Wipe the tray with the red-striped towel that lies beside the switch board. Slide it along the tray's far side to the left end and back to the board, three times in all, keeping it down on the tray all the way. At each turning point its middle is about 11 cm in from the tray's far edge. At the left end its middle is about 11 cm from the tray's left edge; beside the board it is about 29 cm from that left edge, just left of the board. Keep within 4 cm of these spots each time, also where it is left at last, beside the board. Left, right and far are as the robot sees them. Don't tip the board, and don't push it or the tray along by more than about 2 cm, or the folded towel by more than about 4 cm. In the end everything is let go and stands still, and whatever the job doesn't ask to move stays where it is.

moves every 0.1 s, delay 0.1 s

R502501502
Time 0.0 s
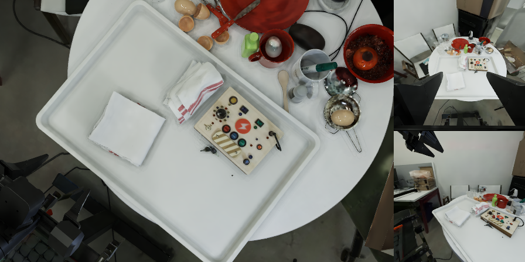C584 R453661253551562560578496437086

R507503509
R515507517499501501500
R522510526
R528517532498502501500
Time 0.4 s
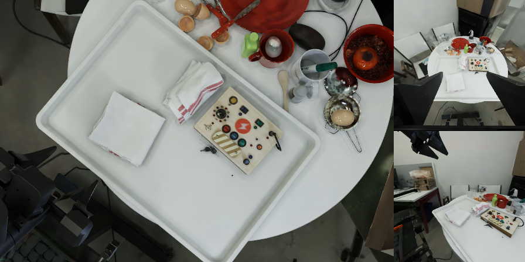C584 R456664257551563559578496437086

R534523538498503502500
R538531541498503502500
R540540544498503502500
R541548544498503502500
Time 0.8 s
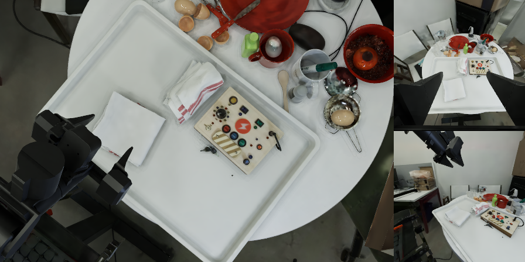C584 R470676273551566555576496435086

R540555543497503502500
R538560540497503502500
R536565535498503502500
R532568531498502502500
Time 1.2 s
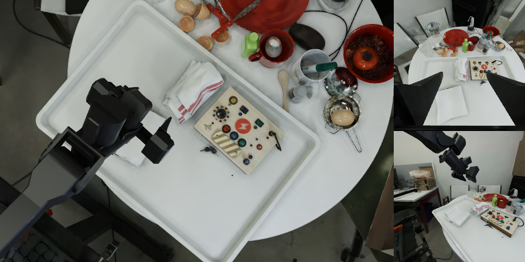C584 R485700290550571550574495433086

R527569524498503502500
R522565519498502502500
R517557514499502502500
R512548510499502501500
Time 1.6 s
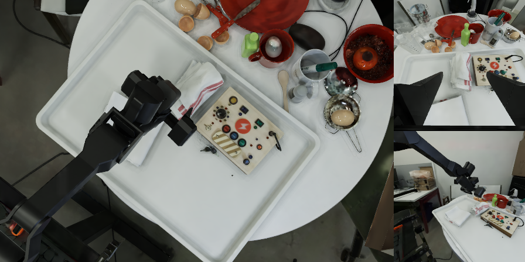C584 R495728299549574546572495430086

R509536506
R506521503
R502507502
hold
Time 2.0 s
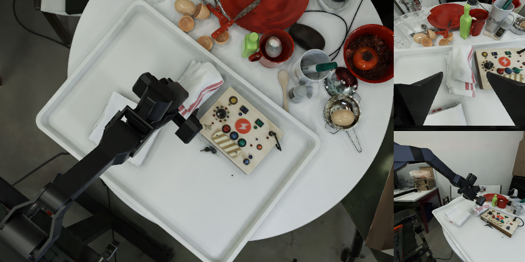C584 R498741300549575544571495429086

R501497502
hold
hold
hold
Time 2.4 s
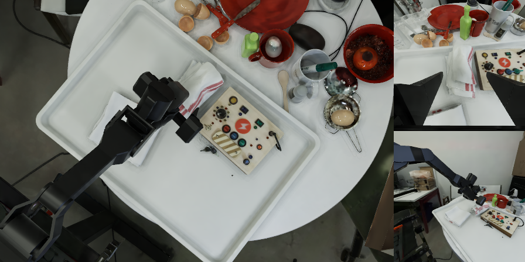C584 R498741301550574545571495429086

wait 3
R502506501499500501500
R503512502
R502514504499500501500
R502514503
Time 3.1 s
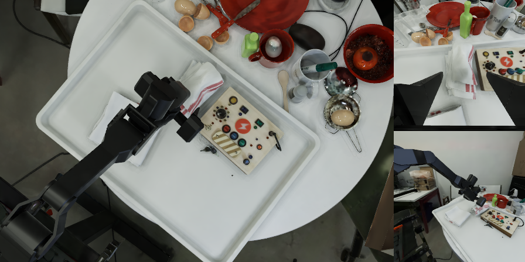C584 R499744301549575544571495429086

R502511503499500501500
R502509503
R501509503
R502508502
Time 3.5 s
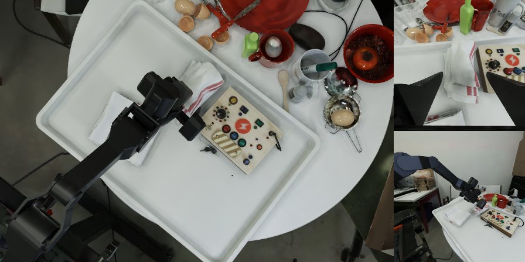C584 R499749302548576543571495429086

R502508502499500501500
R501507502
R501505502
R501504502
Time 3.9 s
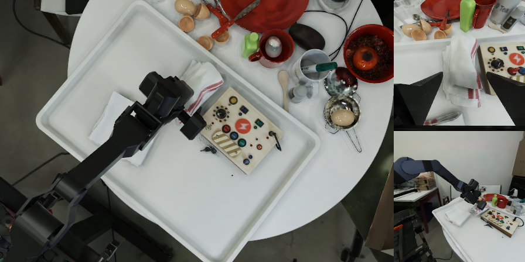C584 R500752303548577542571495429086

R501503502
R502504501
R502504502
R502504502
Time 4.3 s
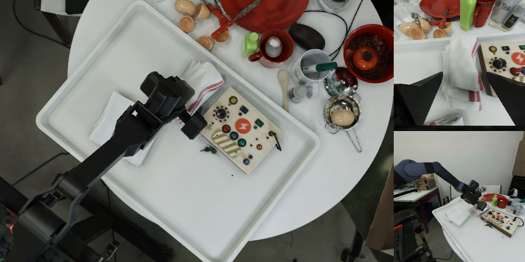C584 R500753303548577542571495429086

R502504502
R501504502
R501504502
R501504501
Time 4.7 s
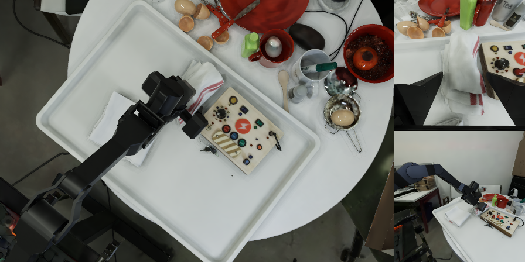C584 R501755304548577542571495429086

R502503502
R502503502
R502503501500500500495
R500504501500499500495
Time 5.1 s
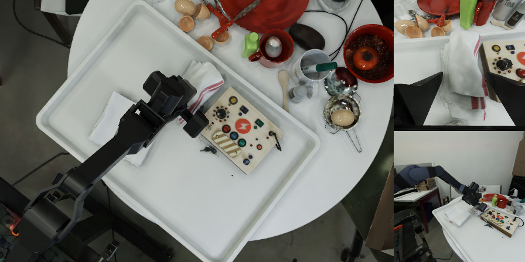C584 R502756305548577542571495429085

R500502500500499500492
R500501500500500500492
R500500500500500500492
R499501500500500500492
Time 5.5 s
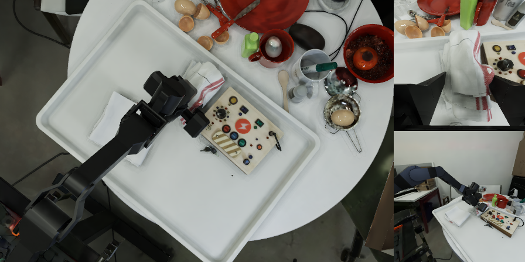C584 R502757305548577542571495429073

R499501500499500500495
R499501500500500500492
R500503499500500500492
R499502500500500501492
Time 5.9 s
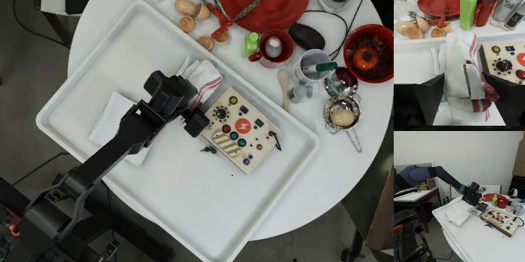C584 R502756305548576543571495429063

R499501500499500501492
R499502500499500500492
R499500500500500499495
R500502499
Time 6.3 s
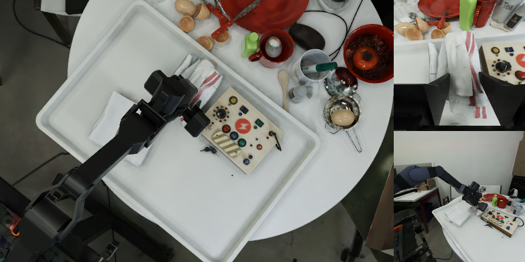C584 R502756305549576543570495429052

R499503499
R499502499
R500501499
hold
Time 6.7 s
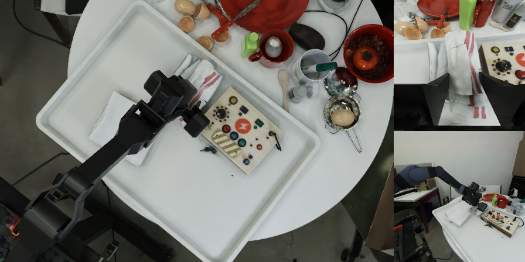C584 R502756305549576542570494429054

R495501504500500501495
R491501508500499501495
R489500511500499500495
R487501511500499500495
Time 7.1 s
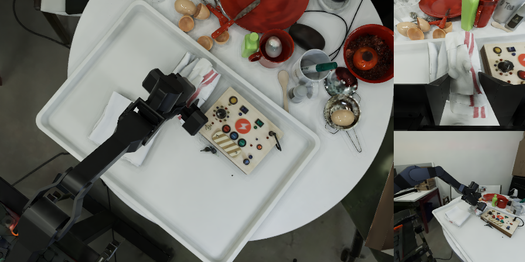C584 R501756307549576542571494429051

R488501511500499501495
R488502511500499501495
R489501511500499500508
R492501507
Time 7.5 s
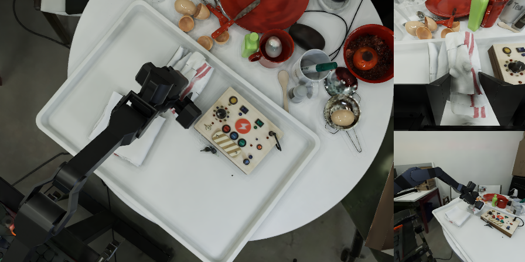C584 R496756311548576543571494430050

R490502507
R490502508
R488501510
R488500511
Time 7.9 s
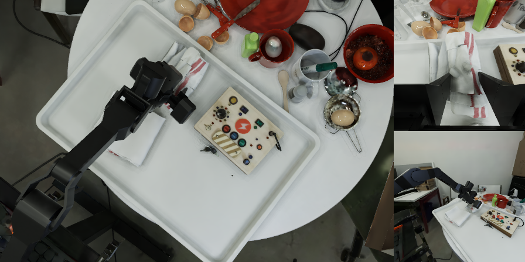C584 R493756314549576543572494431050

R488500510500499501500
R488501510
R487502510
R491502507
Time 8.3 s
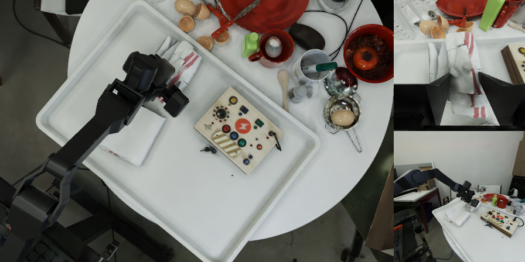C584 R488756318548576543572494431050

R491502507
R489502508499499500500
R488500510
R486501511
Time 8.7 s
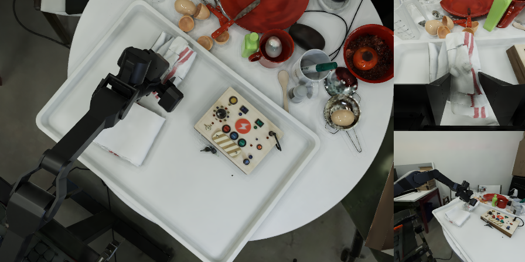C584 R484756321548576543573493432050

R487502510500499501500
R487501510
R487500510
R490502507
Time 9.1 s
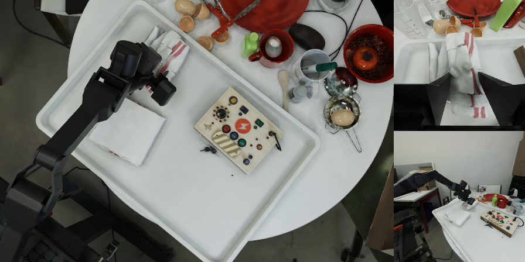C584 R480756324547576544573493432050

R491501507500499500500
R489501508
R486501510
R487501510500499501500
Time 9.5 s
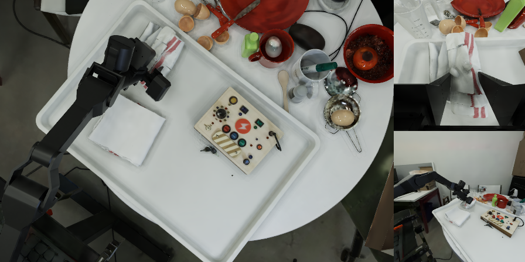C584 R476756327548576544574493433050

R488501510
R487502509
R486501509500499501500
R491502506
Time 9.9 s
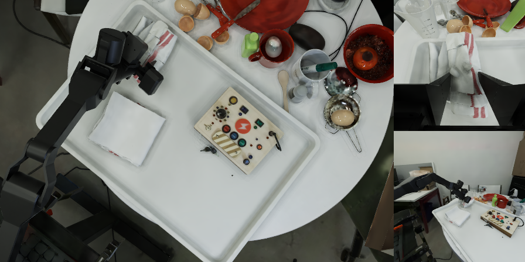C584 R471756331547576544574493433050

R500501500
R509501493
R510502491
R511502490
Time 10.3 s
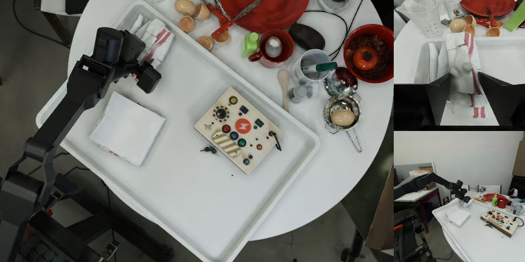C584 R470756331545577546575495435050

R513502489
R514502489
R513503488
R513502488
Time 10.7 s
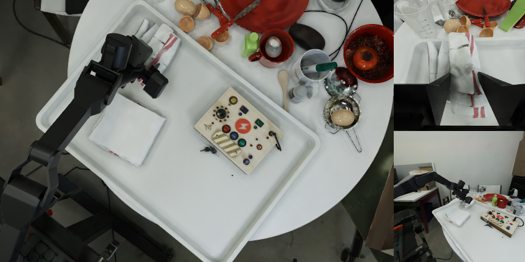C584 R475756328545577546575495435050

R513502489
R515501489
R514503488
R509503491
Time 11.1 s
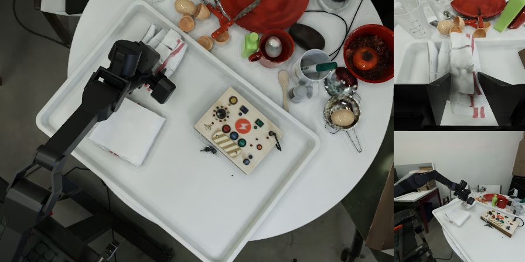C584 R480756325545577546576495435049

R509503490
R511503489
R514502488
R513502488
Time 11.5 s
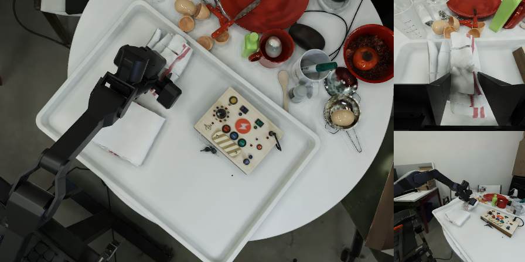C584 R483756322545577546576495435049

R513501489
R513503488
R513503488
R513502489
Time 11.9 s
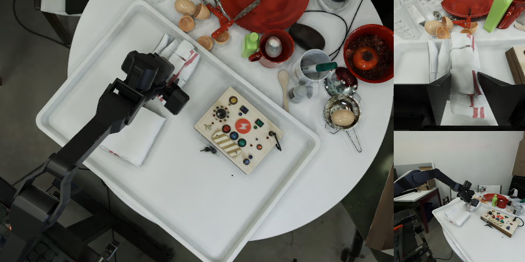C584 R488756318545577546576495435049

R510503491
R509502491
R511502490
R514501488
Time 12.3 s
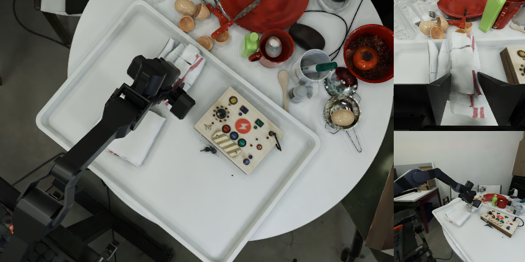C584 R492756315545576546576496435049

R514501488
R513503488
R512503488
R513502488
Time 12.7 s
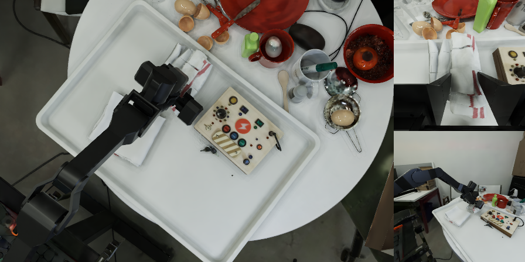C584 R496756312545577547576496435049

R514502488
R510502491
R509502491
R512501490
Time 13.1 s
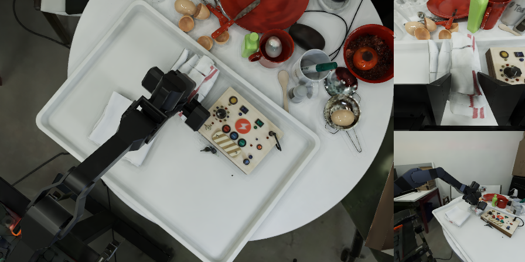C584 R501756308545577546576496435049

R511502490
R502502496
R493502504
R490502506
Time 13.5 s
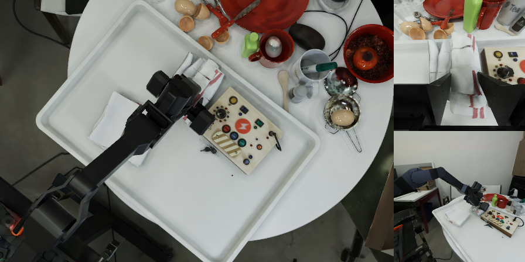C584 R503756306545577546575495434049

R490502507
R488502508
R487501510
R487501510
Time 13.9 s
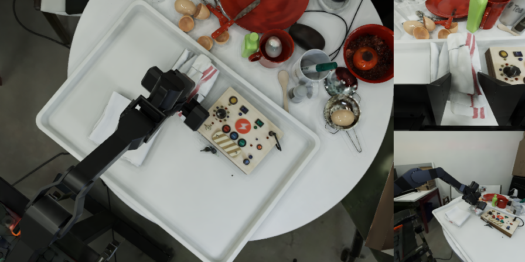C584 R500756309546576545575494434049

R487500510
R487502509
R487502510
R488500510
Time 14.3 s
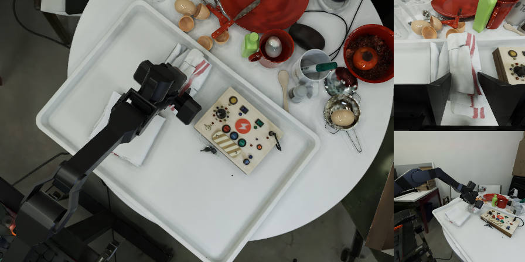C584 R495756313546577545575494434049

R491502506
R490502506
R489501508
R487500511
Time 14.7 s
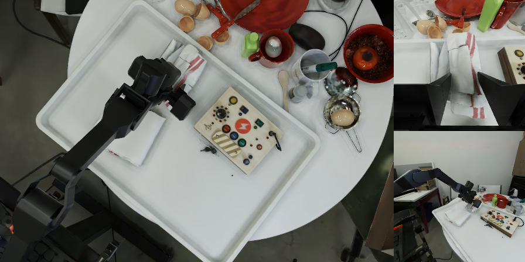C584 R491756316546577545575494434049

R487501510
R488501509
R488501509
R487501510
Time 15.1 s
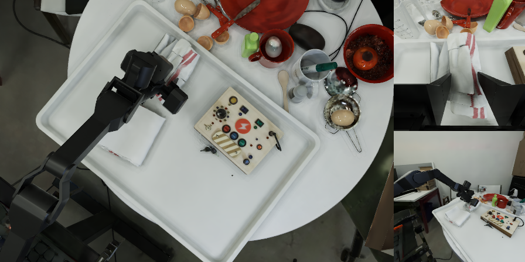C584 R486756319546577545575494434049

R486502510
R491501506
R491501506
R488501508
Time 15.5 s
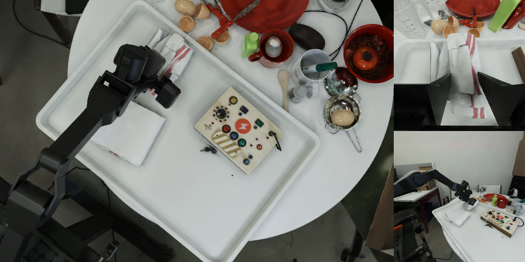C584 R482756322546577545575494434049

R486501510
R486501510
R487501510
R487502510
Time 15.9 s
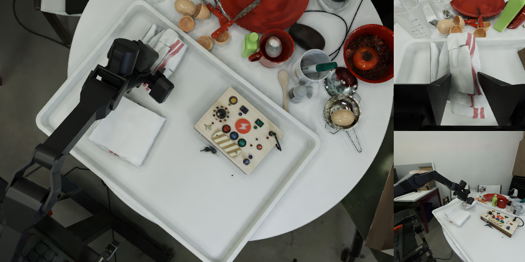C584 R478756326546576545575493434049

R487501509
R487502509
R491501506
R490501507
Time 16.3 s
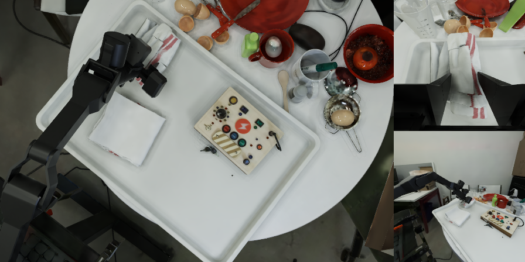C584 R473756329546576545575493434049

R489502508
R489501508
R498502501
R508501493
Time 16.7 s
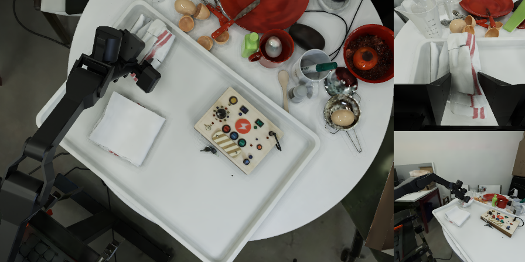C584 R470756332546576545575493434049

R509501492
R511502491
R513502489
R514502488
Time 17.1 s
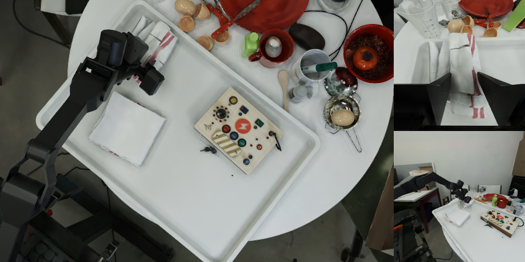C584 R472756330545577546576495435049

R513503488
R513502489
R514502488
R514503487
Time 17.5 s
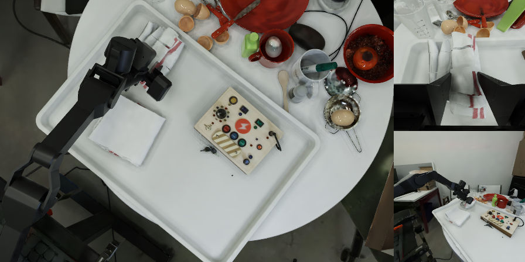C584 R477756327545577546576495435049

R513502488
R510502491
R510503491
R511502490
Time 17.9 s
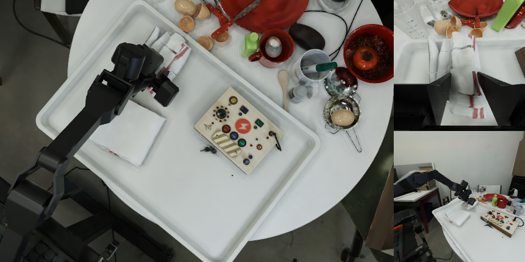C584 R481756323545577546576495435049

R513502488
R513502488
R513502488
R513502488
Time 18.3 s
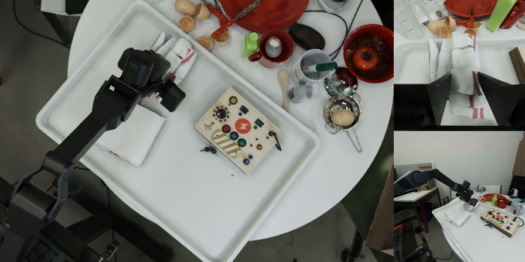C584 R486756320545577546576495435049

R514502489
R514502488
R510502490
R509502491
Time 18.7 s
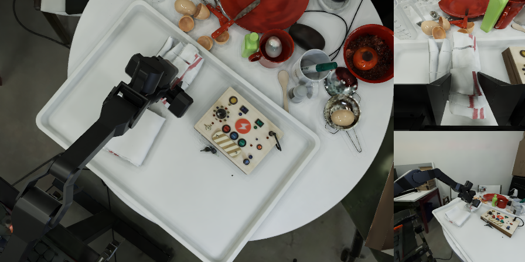C584 R490756316545577546576495435049

R511502490
R513502489
R514501488
R513503488
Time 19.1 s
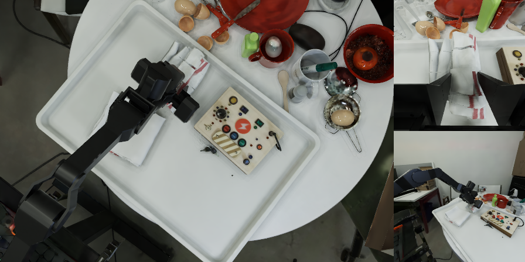C584 R494756313545577546576496435049

R513503488
R513502488
R514502487
R510503491
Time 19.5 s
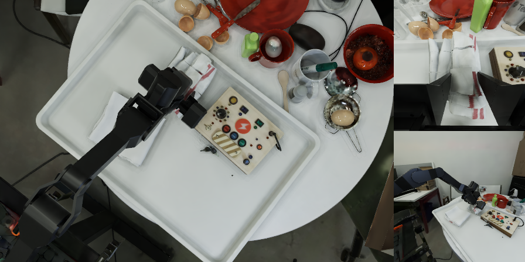C584 R499756310544577546576496435049

R509501492
R511502490
R511502489
R503501497
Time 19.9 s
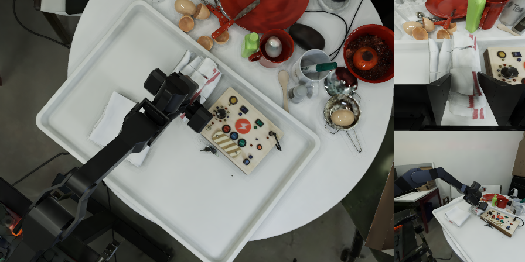C584 R503756307544577547576496435049

R493502504
R490501507
R489501508
R489501509
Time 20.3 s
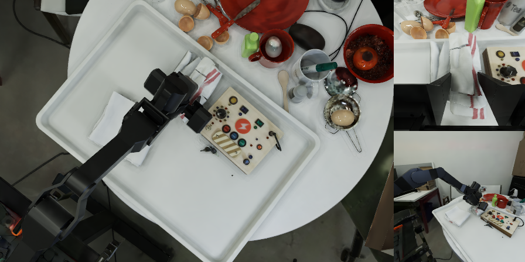C584 R502756307546577545575494434049

R487501510
R487501509
R488500509
R487502509
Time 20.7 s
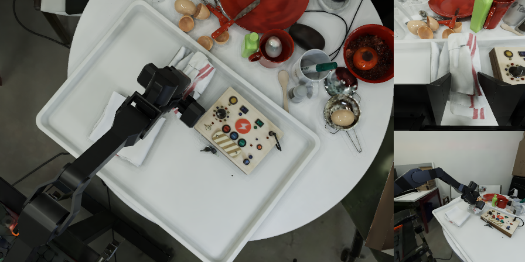C584 R497756311546577545575494434049

R487500510
R486502510
R491501506
R491501507
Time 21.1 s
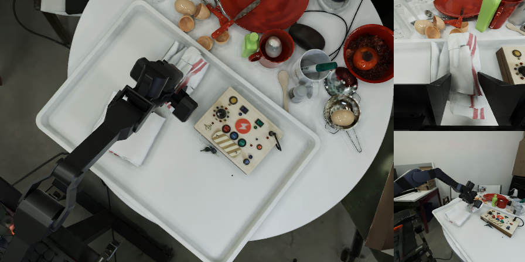C584 R493756314546577545575494434049

R489502508
R487501509
R487502510
R488501509
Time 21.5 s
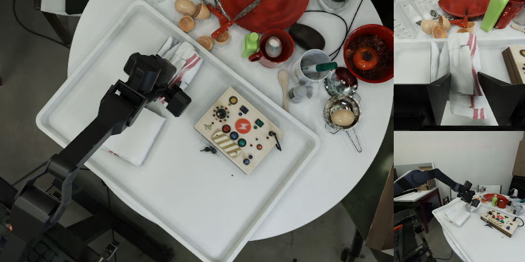C584 R489756318546577545575494434049

R487501509
R486501510
R487501511
R492502506
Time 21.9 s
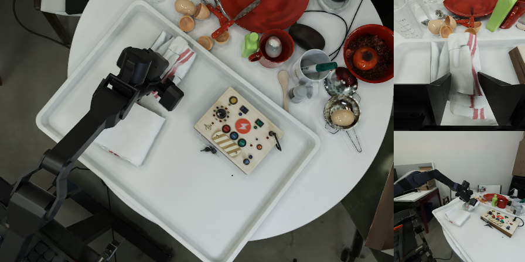C584 R484756321546577545575494434049

R491501507
R489501507
R487500510
R486502510
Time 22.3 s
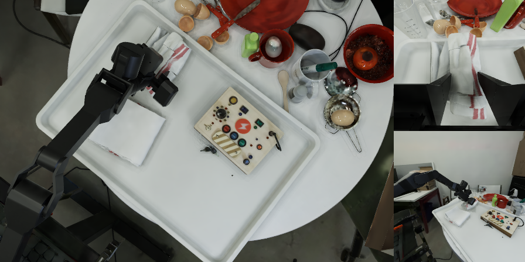C584 R480756324546577545575494434049

R487501509
R487501510
R487501510
R488501509
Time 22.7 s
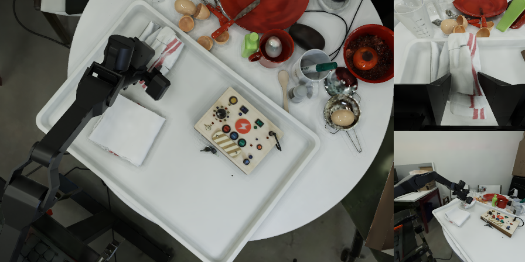C584 R475756328546577545575493434049

R491502506
R490501507
R489502508
R488501508
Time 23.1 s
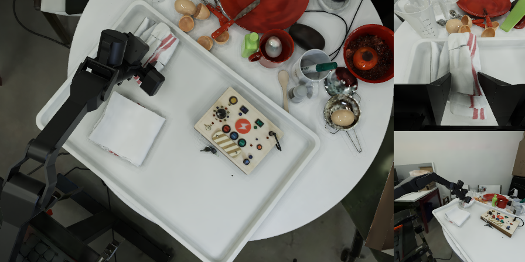C584 R472756331547576545575493434049

R498501501
R508502493
R509501492
R511501491
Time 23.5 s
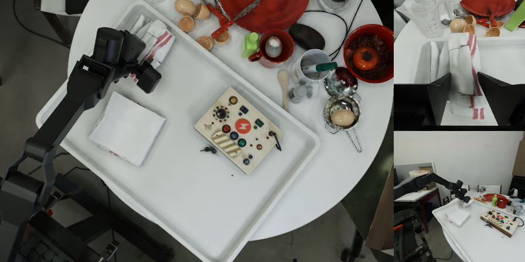C584 R470756331545577546575495435049

R513503489
R514503488
R514503488
R513502489
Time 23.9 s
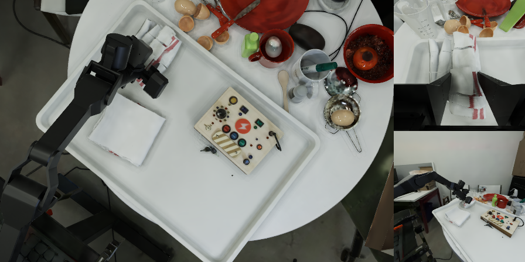C584 R475756328545577546576495435049

R513502488
R512503488
R513502489
R509502492
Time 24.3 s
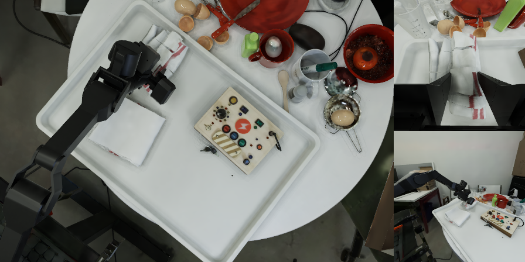C584 R479756325545577546576495435049

R511502490
R512502490
R513502488
R513502488
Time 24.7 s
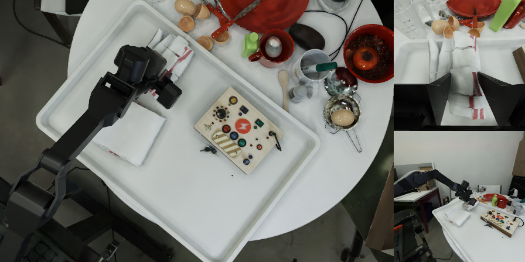C584 R483756322545577546576495435049

R513502488
R514502489
R513502489
R513501489
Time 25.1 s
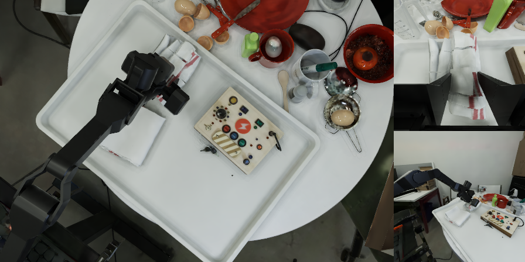C584 R488756318545577546576495435049

R509502491
R509502491
R511502490
R513502488
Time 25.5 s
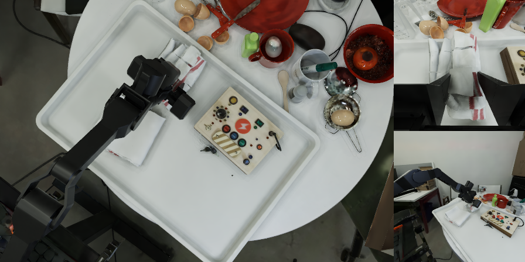C584 R492756315545577546576496435049

R512502489
R510502490
R510502491
R509502492
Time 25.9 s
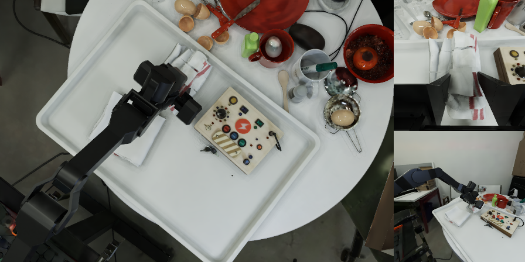C584 R496756312545577546576496435049

R509502492
R508500493
R506501494
R506501494
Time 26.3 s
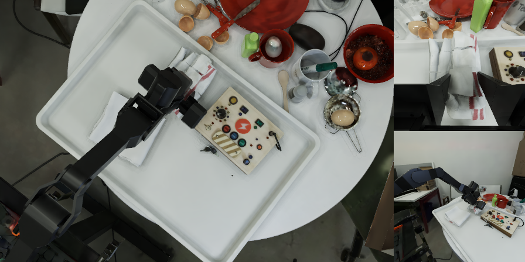C584 R498756310544577546576496435049

R505502494
R505503494
R505502495
R505501495
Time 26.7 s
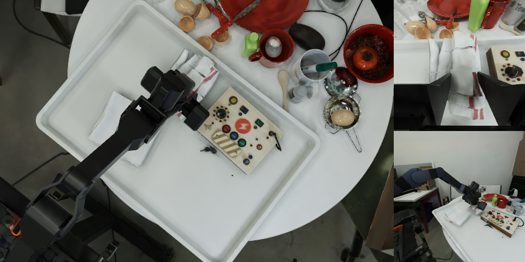C584 R500756309544577546576496435049

R505501495
R505502495
R505502495
R506501495
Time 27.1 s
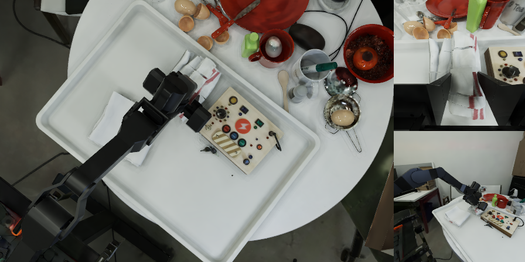C584 R501756308544577546576496435049

R505501495
R505501495
R506501495
R505501495
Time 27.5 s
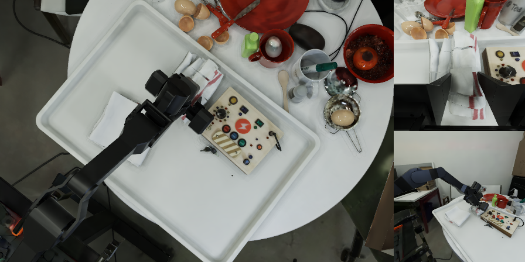C584 R503756306544577546576496435049

R503501496500500500538
R502502497500500500538
R501501499500500500524
R501498501
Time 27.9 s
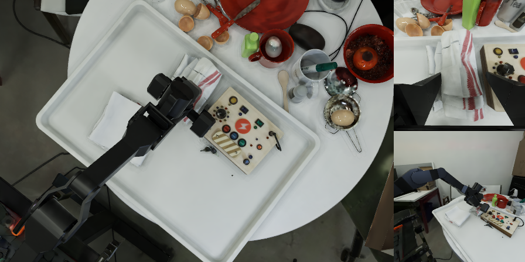C584 R504758305544577545575496434086

R501497501
R502498500
R501498501
hold
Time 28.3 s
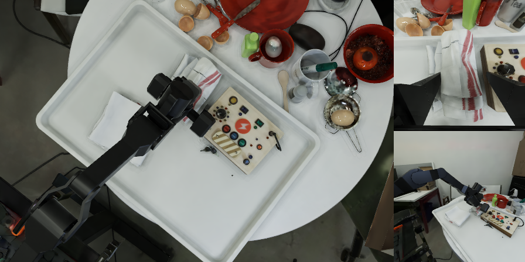C584 R504757305544577545575495435086

hold
hold
hold
hold
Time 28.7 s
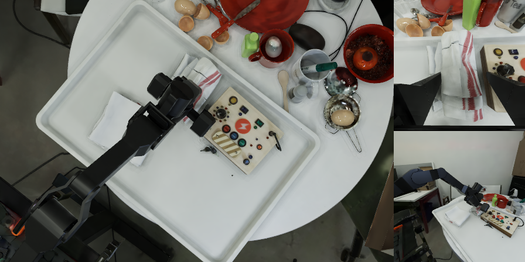C584 R504757305544577546575495435086

hold
hold
hold
hold
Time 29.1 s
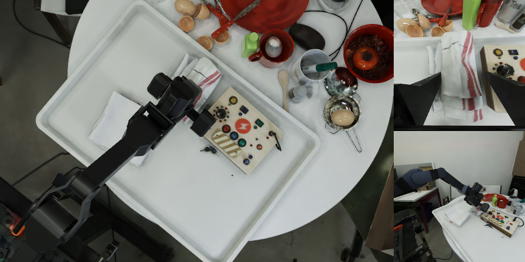C584 R504757305544577546575495435086

R500477499
R500452500
R496438494
R491439489
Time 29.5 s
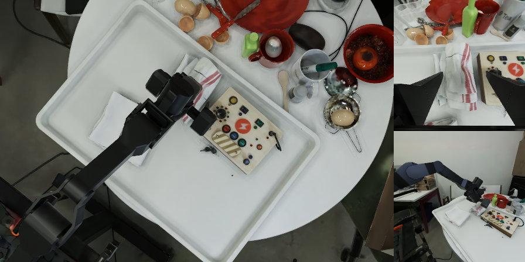C584 R504745305544577546575495434086

R487445481
R485446479
R483446478
R482447478
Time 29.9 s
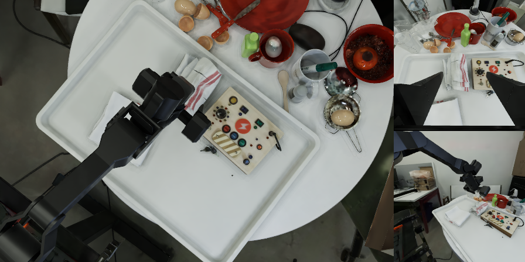C584 R499722298544577546575495434086

R489469486
R496490495
R499503500
R499502500
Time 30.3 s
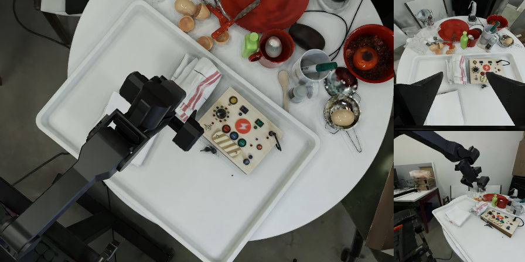C584 R496710294545577546575496434086

hold
hold
hold
hold
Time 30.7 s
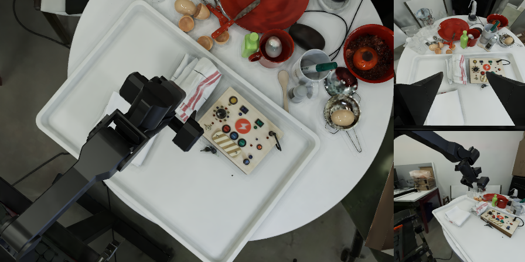C584 R496711294544577546575496434086

hold
hold
hold
hold
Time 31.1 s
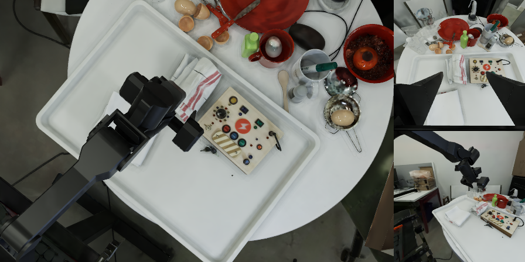C584 R496711294544577546575496434086

hold
hold
hold
hold
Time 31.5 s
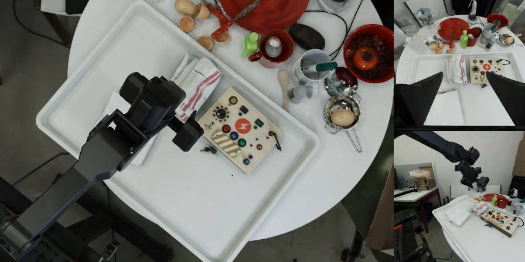C584 R496711294544577546575496434086

hold
hold
hold
hold
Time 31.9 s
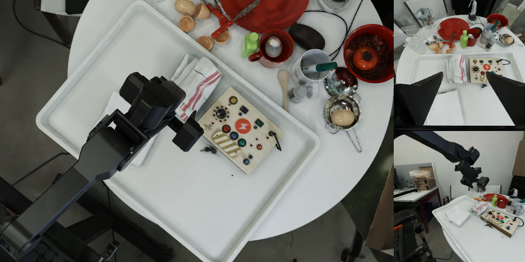C584 R496711294544577546575496434086

done
